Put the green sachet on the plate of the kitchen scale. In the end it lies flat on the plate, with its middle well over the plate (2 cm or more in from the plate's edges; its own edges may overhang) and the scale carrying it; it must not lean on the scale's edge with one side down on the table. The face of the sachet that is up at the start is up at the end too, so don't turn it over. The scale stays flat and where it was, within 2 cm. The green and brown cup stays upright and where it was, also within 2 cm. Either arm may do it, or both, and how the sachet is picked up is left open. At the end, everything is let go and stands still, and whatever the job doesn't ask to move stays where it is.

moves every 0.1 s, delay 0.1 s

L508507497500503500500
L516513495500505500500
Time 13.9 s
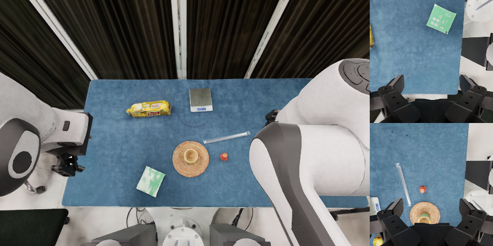C565 R557633292500600501499501400085e556551173 L429636289501600498501498400085e431550172

L526523491500507500500
L534533488501508500500
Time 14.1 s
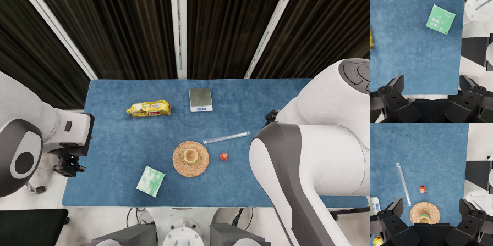C565 R557633292500600501499501400085e556551173 L431637289501600498499498400085e430550172

L535535488501507500500
L534539486501506500500
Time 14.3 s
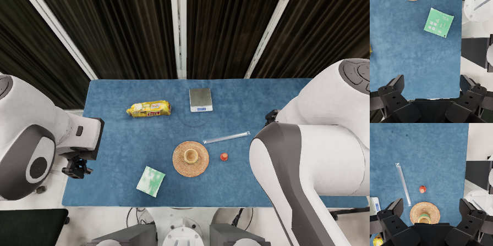C565 R557633292500600501499501400085e556551173 L435640288501600498495498400085e429550172

L533540486501506500500
L532540487501505500500
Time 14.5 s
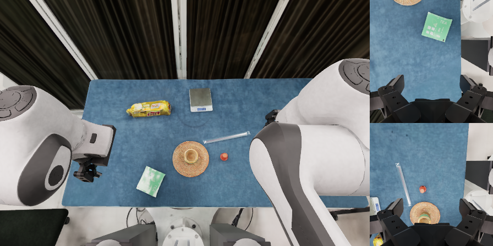C565 R557633292500600501499501400085e556551173 L440645287500600498491498400085e429550172

L532542488501505499500
L531544488501505499500
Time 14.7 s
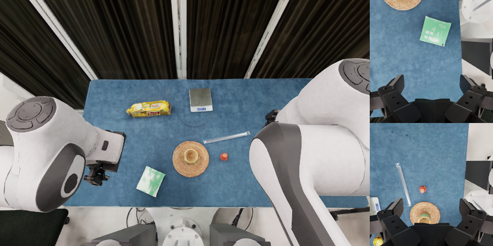C565 R557633292500600501499501400085e556551173 L445650285500600499487499401085e428550173

L530545489500505500500
L528547489500504500500
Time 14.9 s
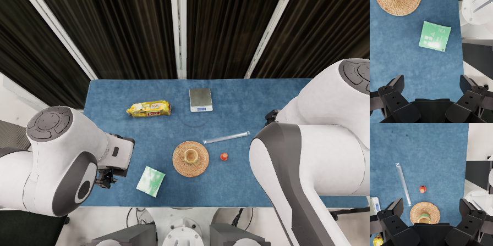C565 R557633292500600501499501400085e556551173 L449655284501600499484499401085e428549175

L527549489500504500500
L525549490500504500500
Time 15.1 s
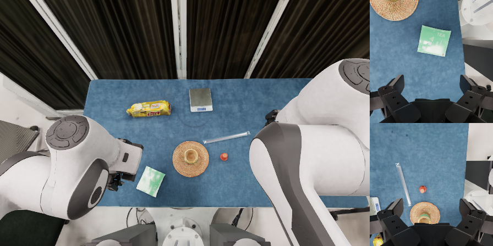C565 R557633292500600501499501400085e556551173 L453661283500600500481500402085e428548178

L522551490499505500500
L520552491499505500500
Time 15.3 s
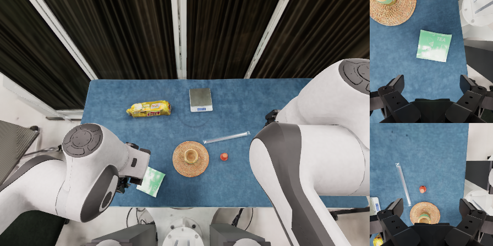C565 R557633292500600501499501400085e556551173 L456667282500600500478500402085e428546182

L518552492499505500500
L515552492499505500500
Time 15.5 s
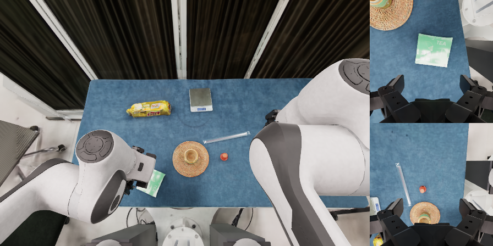C565 R557633292500600501499501400085e556551173 L459674281500600501475500403085e430544188

L513549493499505500500
L510544494499504500500
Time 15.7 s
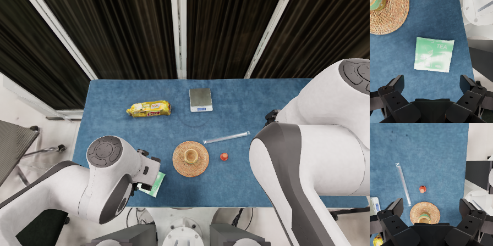C565 R557633292500600501499501400085e556551173 L461680280500600501473501404085e431543195

L508536494499503500500
L506531495499504500500
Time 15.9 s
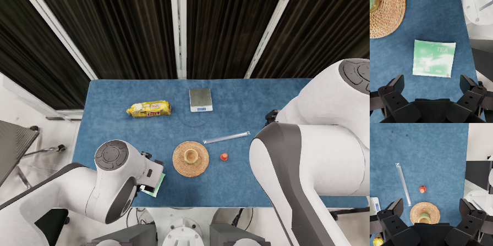C565 R557633292500600501499501400085e556551173 L462686280500600501471501404085e433542202

L504526496499504500500
L503522497499505500500
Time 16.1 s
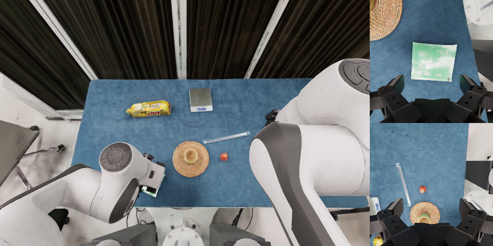C565 R557633292500600501499501400085e556551173 L463689280500600500470500405085e435542207

L502519497500505500500
L501517498500505500500
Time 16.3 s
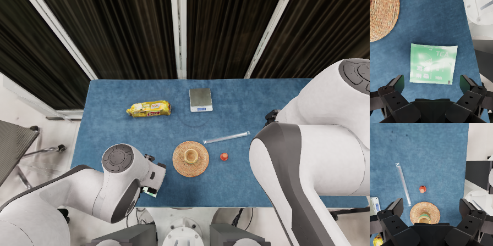C565 R557633292500600501499501400085e556551173 L463692279500600500469500405085e436542211

L501515498500505500500
L501514498500505500500
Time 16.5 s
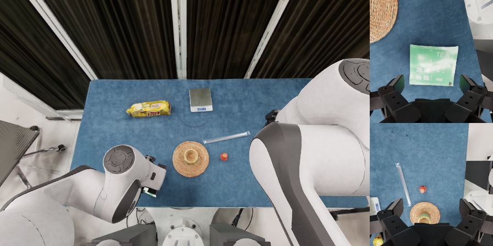C565 R557633292500600501499501400085e556551173 L464694279500600500468500405085e437542214

L500514498500506500500
L500513499500506500500
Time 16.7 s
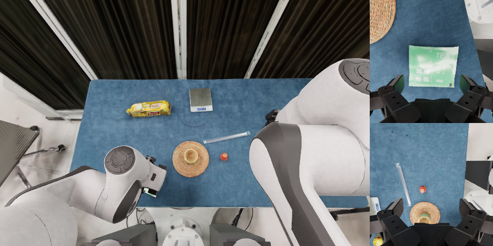C565 R557633292500600501499501400085e556551173 L464695279500600500466500406085e437542215

L500511499500505500500
L500508499500503501500
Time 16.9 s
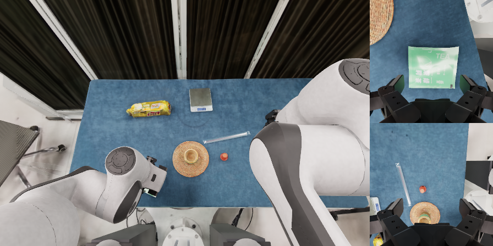C565 R557633292500600501499501400085e556551173 L464696279501600500464500407085e437543217

L499506499
L499505500
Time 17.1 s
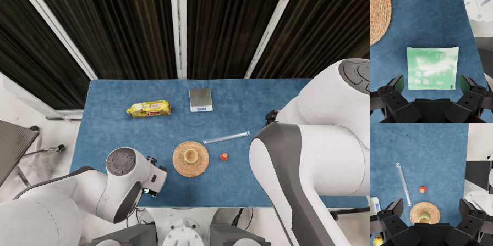C565 R557633292500600501499501400085e556551173 L464697279500600500463500407085e438543218

L499504500
L499504500
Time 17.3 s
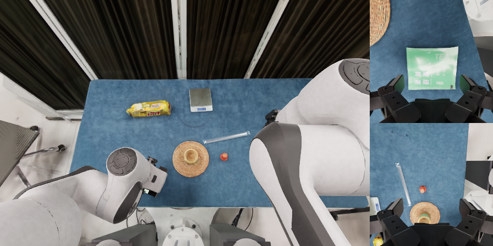C565 R557633292500600501499501400085e556551173 L464697279500600500462500407085e438543218

L499504500
L500503500
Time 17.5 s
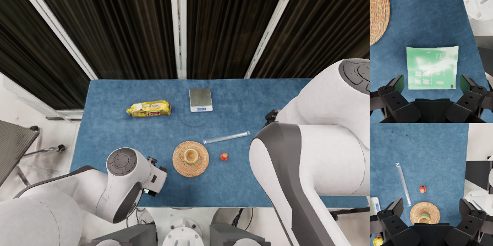C565 R557633292500600501499501400085e556551173 L464697279500600500462500407085e438543219

L500502500
hold
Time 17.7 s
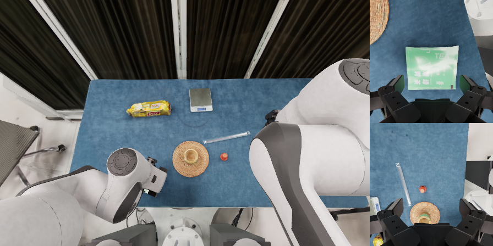C565 R557633292500600501499501400085e556551173 L463698279500600500462500407085e438543219

hold
hold
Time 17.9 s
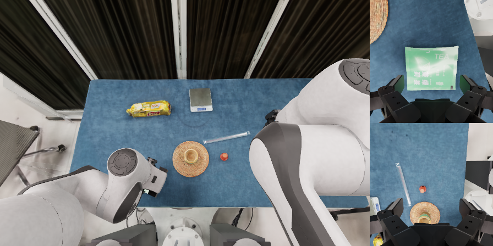C565 R557633292500600501499501400085e556551173 L464698279500600500462500407085e438543220

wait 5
L502507501
L503514503
L504520503
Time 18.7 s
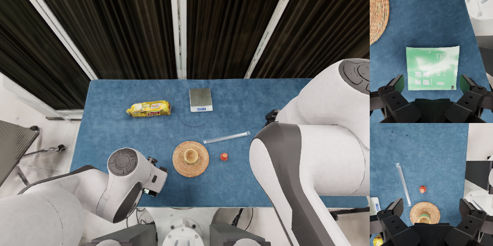C565 R557633292500600501499501400085e556551173 L464698279499600501462500407085e438543221

L505523503
L505524502
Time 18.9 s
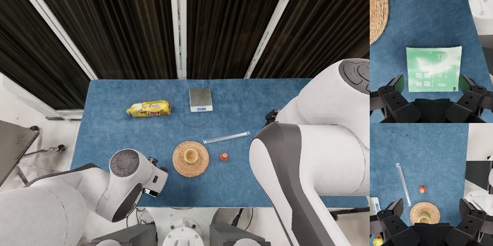C565 R557633292500600501499501400085e556551173 L464700279499600501462501408085e439544224

L504523502
L501519503
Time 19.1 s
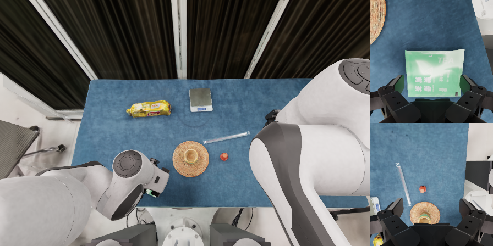C565 R557633292500600501499501400085e556551173 L465703279499600501462501408085e439545229

L500516503
L500513502
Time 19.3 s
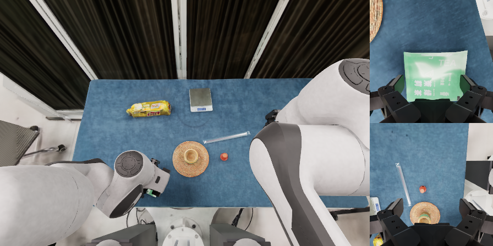C565 R557633292500600501499501400085e556551173 L465706280499600501462500408085e440546233

L501512501
L502510501
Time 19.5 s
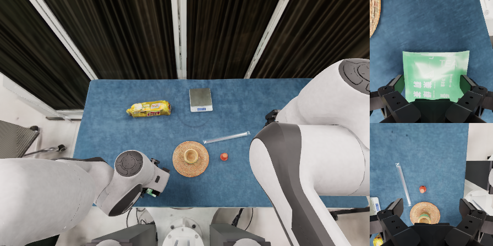C565 R557633292500600501499501400085e556551173 L465707280500600500462500407085e440547236

L502510500
L501510500
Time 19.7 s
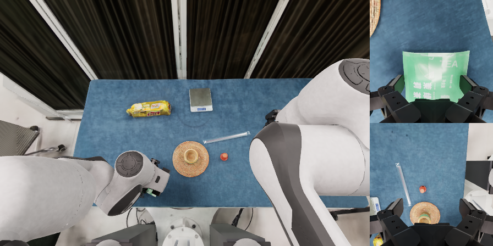C565 R557633292500600501499501400085e556551173 L465708280500600501462501407085e440547237

L501509500
L501505500499500500485
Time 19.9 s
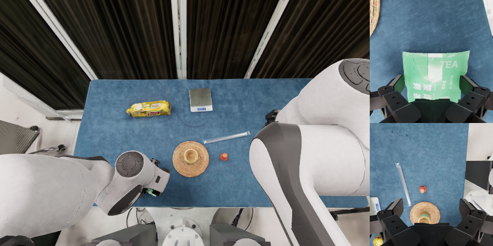C565 R557633292500600501499501400085e556551173 L465709280500600501462501407085e440548238

L501502500499500500485
L500500498499500500474
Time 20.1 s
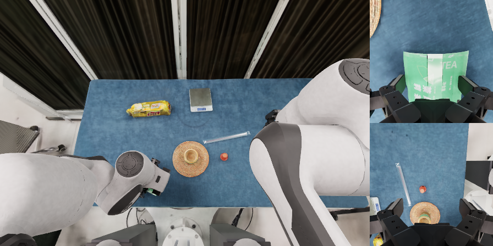C565 R557633292500600501499501400085e556551173 L465708281500600502462502407077e441548238

L498500494498500500483
L498499493497500500471
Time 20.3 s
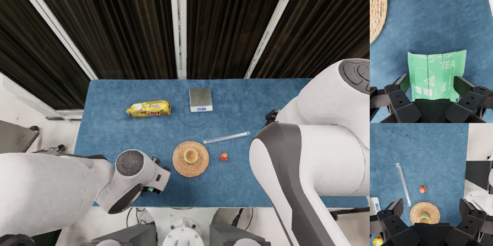C565 R557633292500600501499501400085e556551173 L466708282501600503463503407066e440548238

L496500490497500501478
L495502487496501502476
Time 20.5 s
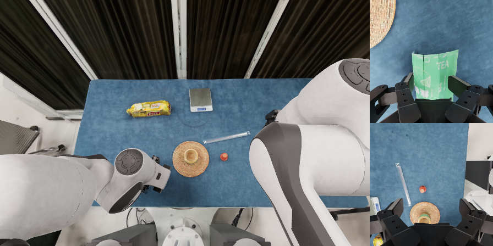C565 R557633292500600501499501400085e556551173 L466707284502600504464504407049e440547237

L493503484496502502485
L493499483495502502493
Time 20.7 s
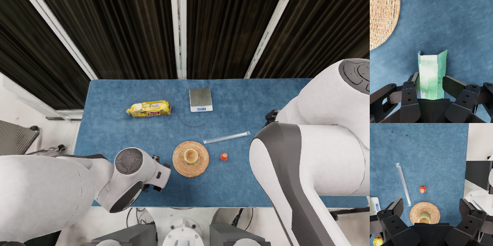C565 R557633292500600501499501400085e556551173 L467706285502600504464505407033e440547236

L492494482495502503500
L492482482495502503500
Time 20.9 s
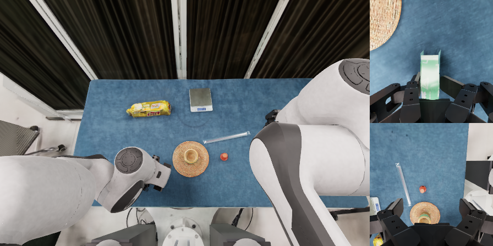C565 R557633292500600501499501400085e556551173 L467706284502600503464504407030e440547236

L492471484497502502500
L491461489
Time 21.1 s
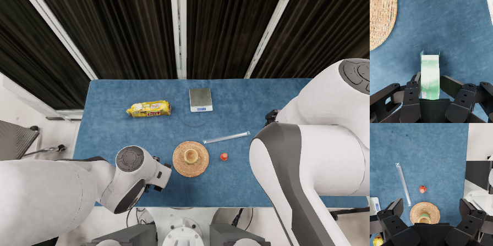C565 R557633292500600501499501400085e556551173 L467705282501600500464501407030e440546233

L490455492
L490464492
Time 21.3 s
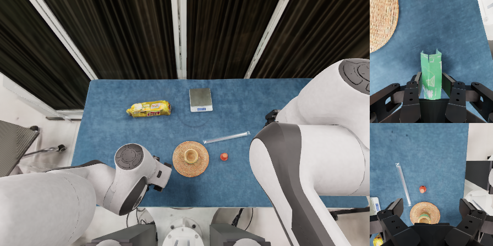C565 R557633292500600501499501400085e556551173 L467700282501600499464500407030e440544227

L493475491
L495487489
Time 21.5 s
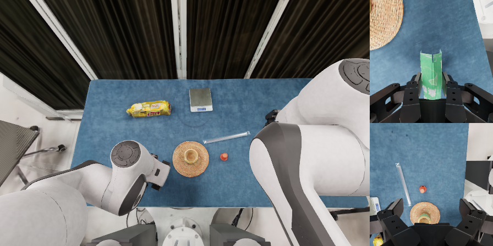C565 R557633292500600501499501400085e556551173 L466695283501600500464500407030e439543219

L496494488
L497497489
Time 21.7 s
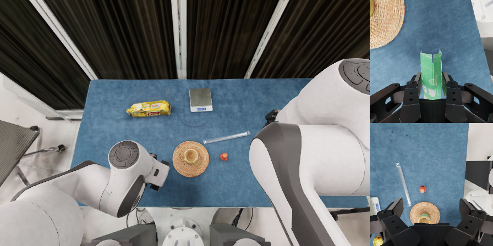C565 R557633292500600501499501400085e556551173 L466694283500600501464501407030e439543216

L497497490
L498497492
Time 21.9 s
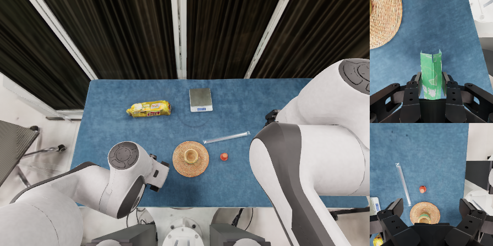C565 R557633292500600501499501400085e556551173 L466694282500600500464500407030e439542215

L498496495
L498497498
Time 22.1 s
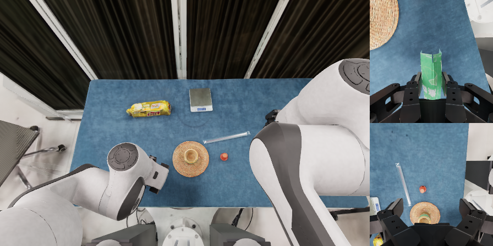C565 R557633292500600501499501400085e556551173 L465694280500600500463500407030e439542214

L499498500
hold
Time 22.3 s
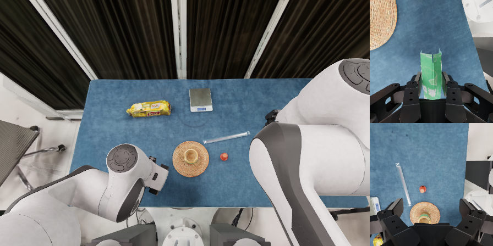C565 R557633292500600501499501400085e556551173 L465693280500600500462500407030e438542212

hold
hold
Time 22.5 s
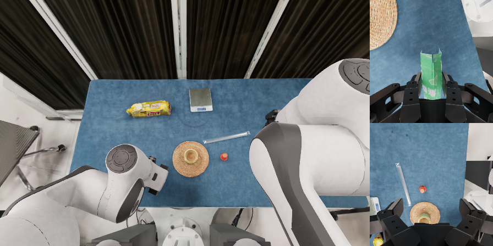C565 R557633292500600501499501400085e556551173 L465692280500600500462501407030e438542212

hold
hold
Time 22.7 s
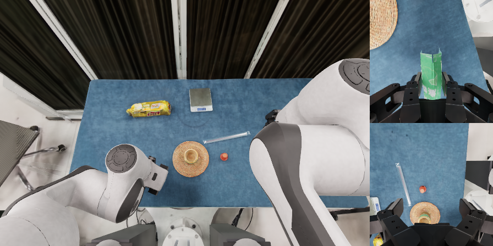C565 R557633292500600501499501400085e556551173 L465692280500600500462501407030e438542212

hold
hold
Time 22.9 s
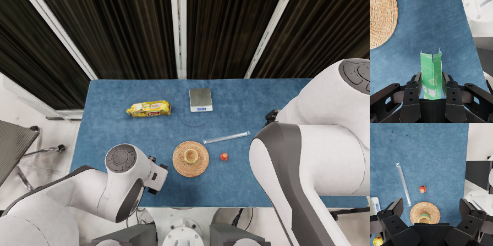C565 R557633292500600501499501400085e556551173 L465693280500600500462500407030e438542212

hold
hold
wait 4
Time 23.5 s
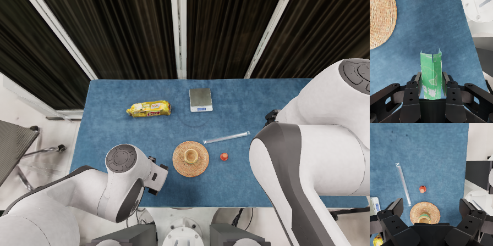C565 R557633292500600501499501400085e556551173 L465693280500600500462500407030e438542212

L501500502
L501500502
L501500503
L502490505500498500500
L503481507500496500500
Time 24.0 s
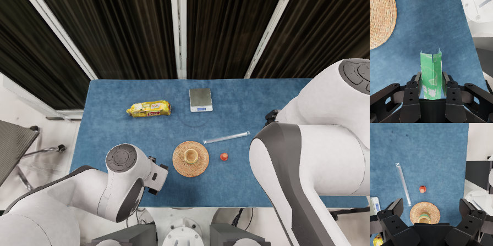C565 R557633292500600501499501400085e556551173 L465693280500600500463500407030e438542212

L509471518500494500500
L515463527501492501500
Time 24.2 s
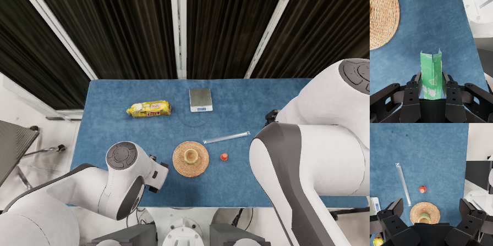C565 R557633292500600501499501400085e556551173 L466691281501600499463500407030e438542212

L520465535501491501500
L521471539501491501500
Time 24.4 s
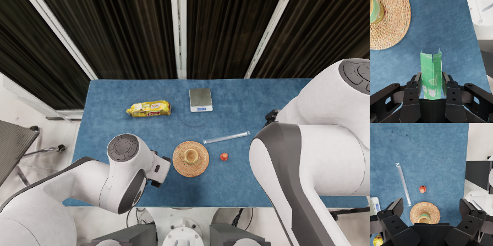C565 R557633292500600501499501400085e556551173 L468687285501600499466500406030e438542210

L520479540500492502500
L520487541499493502500
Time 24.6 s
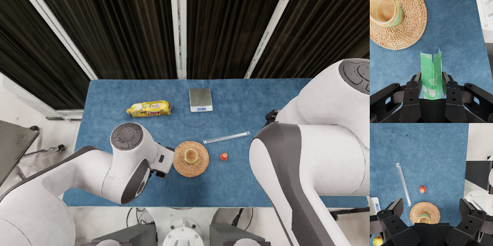C565 R557633292500600501499501400085e556551173 L472682291502600501469501405030e438542210

L522494542499493502500
L523498542498493502500
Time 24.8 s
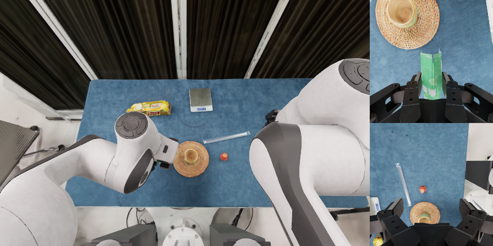C565 R557633292500600501499501400085e556551173 L474679297502600502472502404030e438542213

L525501543498493502500
L526502544498493501500
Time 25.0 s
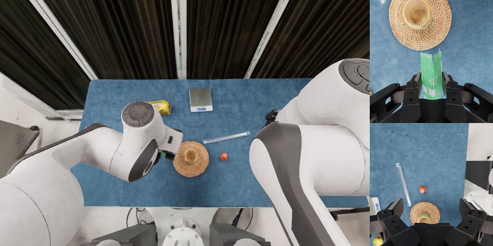C565 R557633292500600501499501400085e556551173 L477678303501600502474502403030e439543219

L526502544498493501500
L526503545498493501500
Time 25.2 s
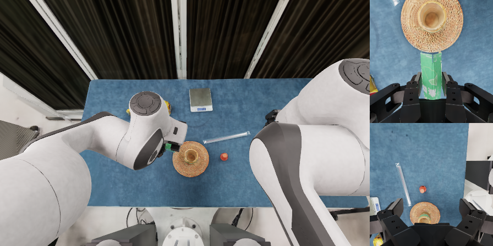C565 R557633292500600501499501400085e556551173 L481678310501600501476501403030e440544225

L527503545499493501500
L527503545499493501500
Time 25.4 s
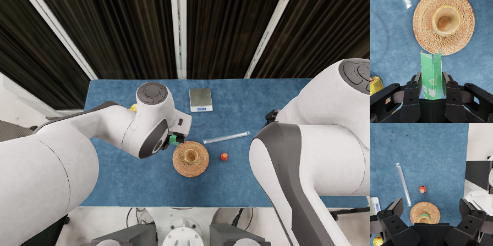C565 R557633292500600501499501400085e556551173 L484678316501600501479501402030e440546231

L527504545499493501500
L527504546499493502500
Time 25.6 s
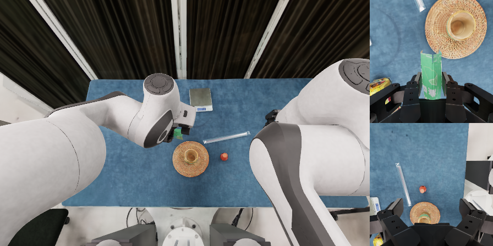C565 R557633292500600501499501400085e556551173 L488679322501600501481501402030e441548237

L527505546499493502500
L528505546499493502500
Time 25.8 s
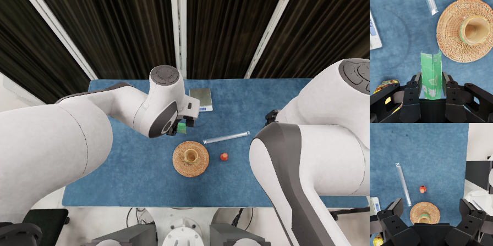C565 R557633292500600501499501400085e556551173 L491679328501600501484501401030e441550243

L529506546499493501500
L529506546499493501500
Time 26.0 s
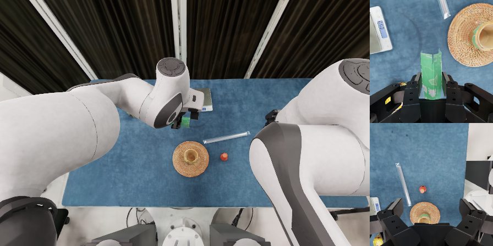C565 R557633292500600501499501400085e556551173 L494680335501600500486500401030e443553249

L529507547500493501500
L529507548500493502500
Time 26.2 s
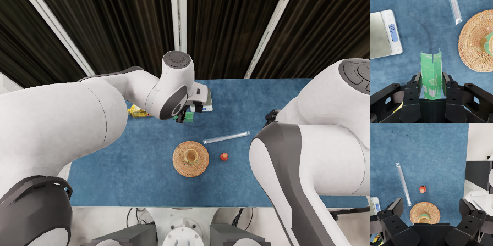C565 R557633292500600501499501400085e556551173 L498681341501600500489500401030e444557254

L529507547500493502500
L529508548500493502500
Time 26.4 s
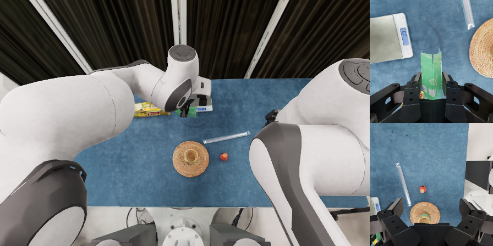C565 R557633292500600501499501400085e556551173 L501682347501600500491500400030e446561259

L529508549500493501500
L529508549500493501500
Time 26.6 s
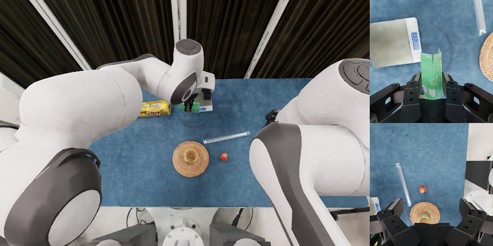C565 R557633292500600501499501400085e556551173 L504683353501600499494500400030e448566263

L529510549500493501500
L529511550501492501500
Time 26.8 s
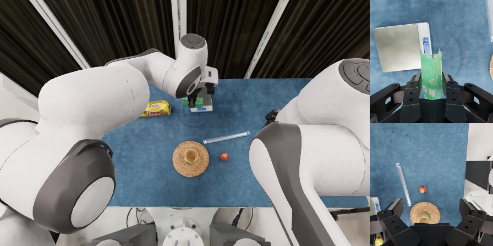C565 R557633292500600501499501400085e556551173 L508685359501600499496499400030e450571268

L525509542501493501500
L524511539501493501500
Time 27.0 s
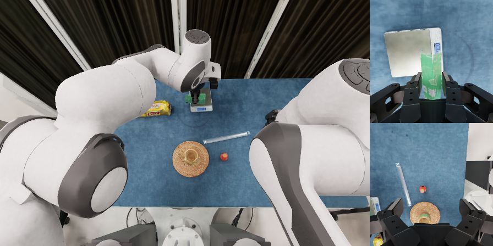C565 R557633292500600501499501400085e556551173 L511687365501600499499499400030e453577272

L522512537501493502500
L518513531501494502500
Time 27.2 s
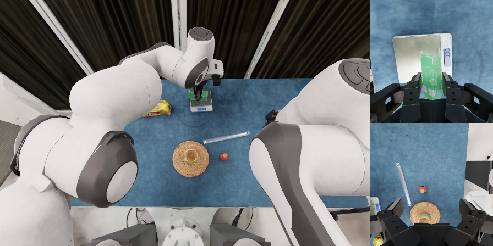C565 R557633292500600501499501400085e556551173 L513689369501600499501499400030e455583275

L514513525501496501500
L510513517501497501500
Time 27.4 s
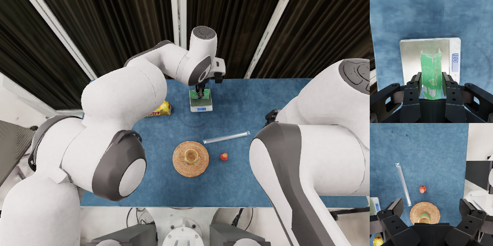C565 R557633292500600501499501400085e556551173 L515692373501600499502499400030e457588277

L506512512501497501500
L504510509501497501500
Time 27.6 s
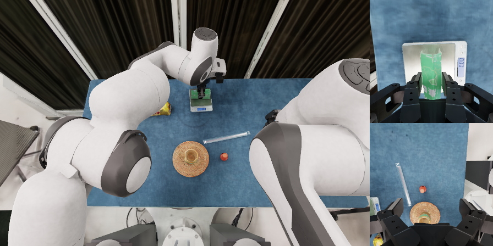C565 R557633292500600501499501400085e556551173 L516695375501600498503498400030e458592278

L504508507502497501500
L504506506502498501500
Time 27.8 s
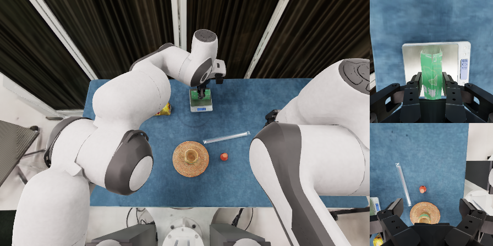C565 R557633292500600501499501400085e556551173 L517697375501600498503498400030e459594279

L503508505502498501500
L503507504502498501509
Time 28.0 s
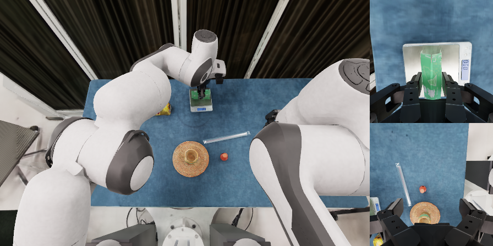C565 R557633292500600501499501400085e556551173 L517698375501600498503498400030e459594279

L503507505502497501509
L503506505502497501516
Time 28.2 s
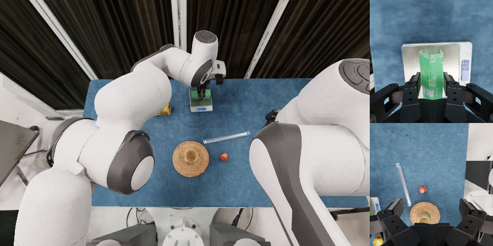C565 R557633292500600501499501400085e556551173 L517699375500600498503498400036e459595279

L503505505502497500510
L504505505502498500518
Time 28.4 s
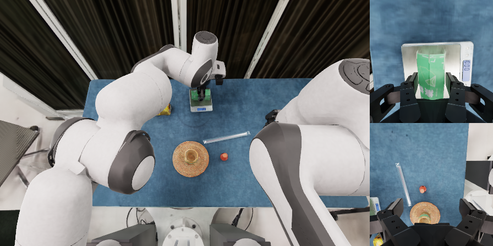C565 R557633292500600501499501400085e556551173 L516700376500600498503498400046e459596280

L504505504502498500511
L504506504502498500521
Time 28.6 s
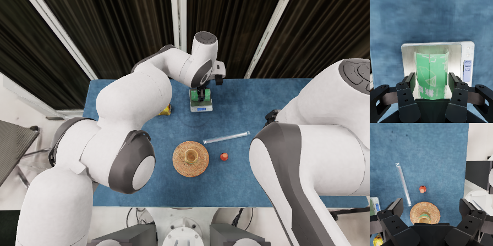C565 R557633292500600501499501400085e556551173 L516700376500600498503498400055e459596280

L504507504502498500512
L504508504502498500524
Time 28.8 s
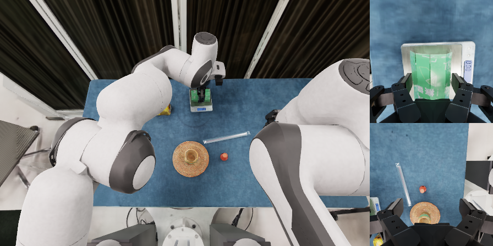C565 R557633292500600501499501400085e556551173 L516701376500600498503498400064e459596280

L504509504502498500517
L504504505503498500513
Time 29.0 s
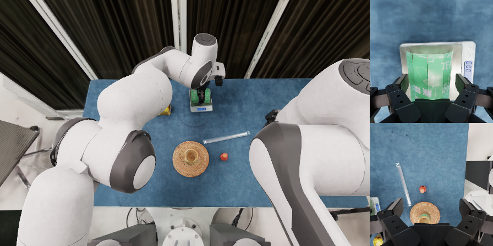C565 R557633292500600501499501400085e556551173 L516702375500600497503497400075e459597280

L504498506503498500507
L504488505503498500500
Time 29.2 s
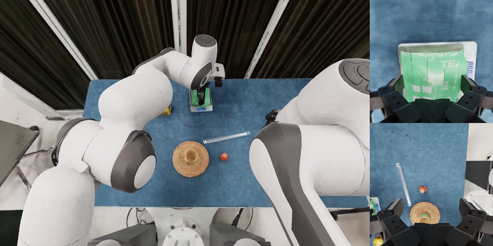C565 R557633292500600501499501400085e556551173 L516703375500600497503497400085e460597280

L504480505503498500500
L504465505502498500500
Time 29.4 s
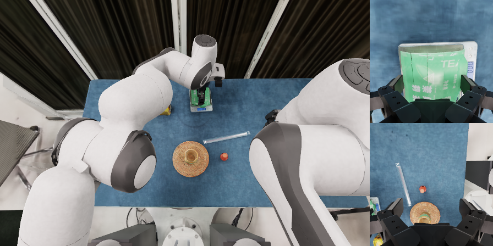C565 R557633292500600501499501400085e556551173 L516703376500600498503498400085e460597280

L504452504502498500500
L503443502
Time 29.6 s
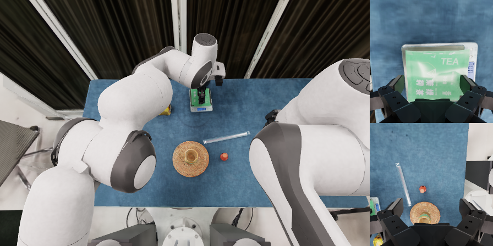C565 R557633292500600501499501400085e556551173 L517700376500600499503499400085e460597280

L502439499
L502447497
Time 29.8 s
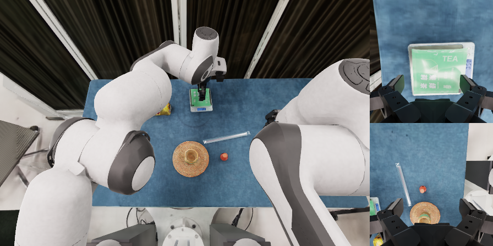C565 R557633292500600501499501400085e556551173 L517694378500600500503500400085e459594279

L503457495
L503471494
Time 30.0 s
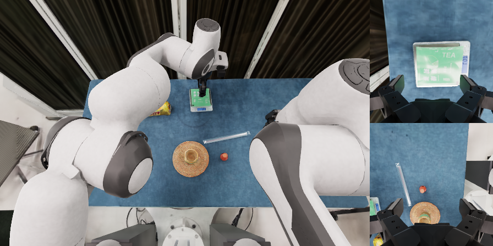C565 R557633292500600501499501400085e556551173 L516687378499600500503500400085e459591278

L504482494
L504488494
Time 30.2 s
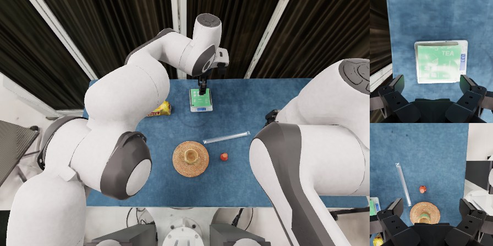C565 R557633292500600501499501400085e556551173 L516684378499600501503501400085e459590277

L504490494
L504490494
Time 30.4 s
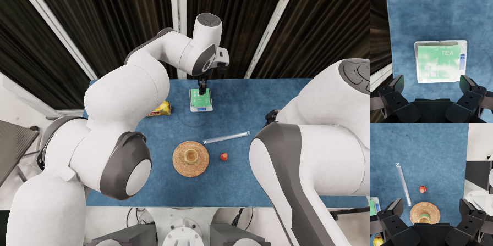C565 R557633292500600501499501400085e556551173 L516684378499600501503501400085e459590277

L504490495
L504490495
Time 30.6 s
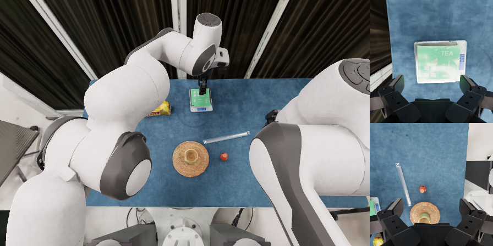C565 R557633292500600501499501400085e556551173 L517683378499600500503500400085e459589277

L502491496
L500494498
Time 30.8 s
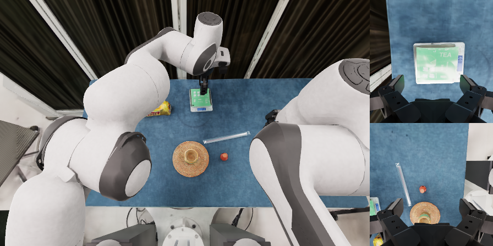C565 R557633292500600501499501400085e556551173 L518682377500600500504500400085e459589277

L498498499
L498501499
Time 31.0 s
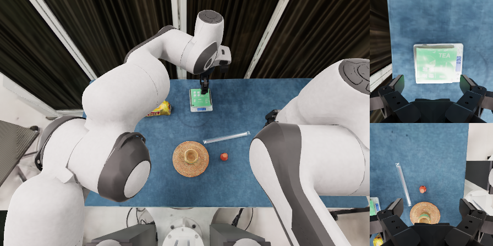C565 R557633292500600501499501400085e556551173 L518681377500600500505500400085e459588276

L498503499
L499503499
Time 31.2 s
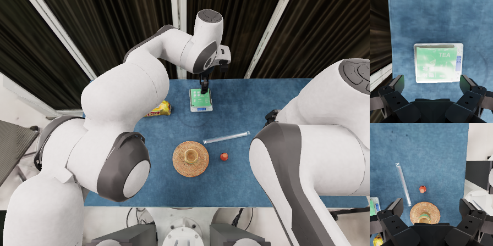C565 R557633292500600501499501400085e556551173 L518680377500600500505500400085e459588277

L500502499
hold
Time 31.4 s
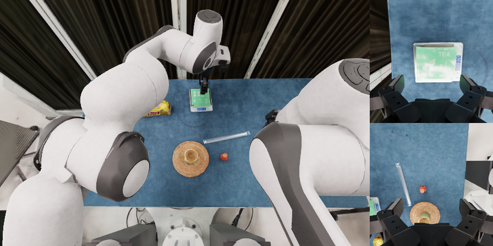C565 R557633292500600501499501400085e556551173 L517681377500600499505499400085e458588277

hold
hold
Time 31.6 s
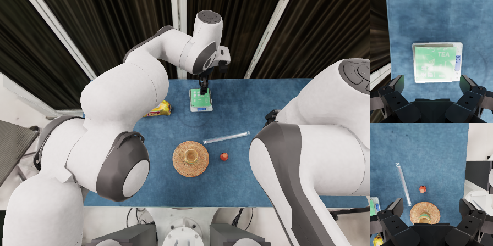C565 R557633292500600501499501400085e556551173 L517681376500600499505499400085e458588277

hold
hold
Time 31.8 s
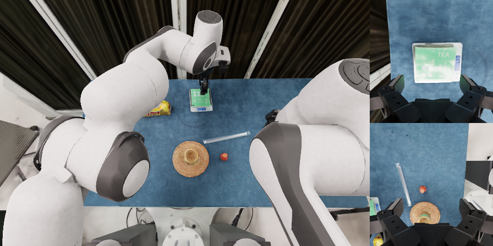C565 R557633292500600501499501400085e556551173 L517681376500600499505499400085e458588277

hold
hold
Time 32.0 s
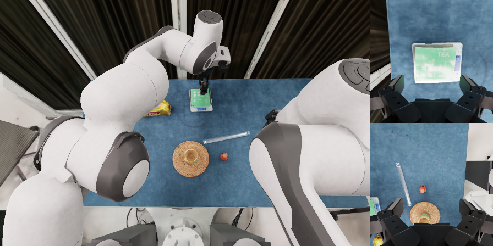C565 R557633292500600501499501400085e556551173 L517681376500600499505499400085e458588277

hold
hold
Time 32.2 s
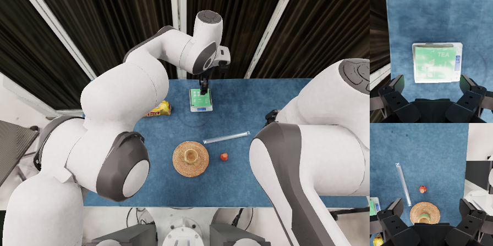C565 R557633292500600501499501400085e556551173 L517681376500600499505499400085e458588277

hold
hold
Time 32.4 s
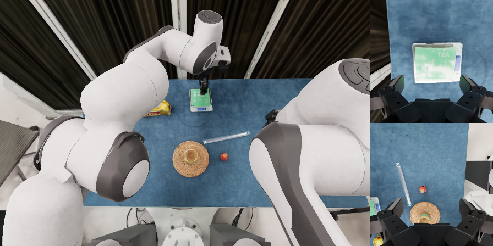C565 R557633292500600501499501400085e556551173 L517681376500600499505499400085e458588277

hold
hold
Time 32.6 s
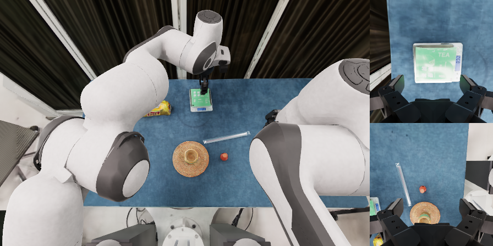C565 R557633292500600501499501400085e556551173 L517681377500600499505499400085e458588277

done
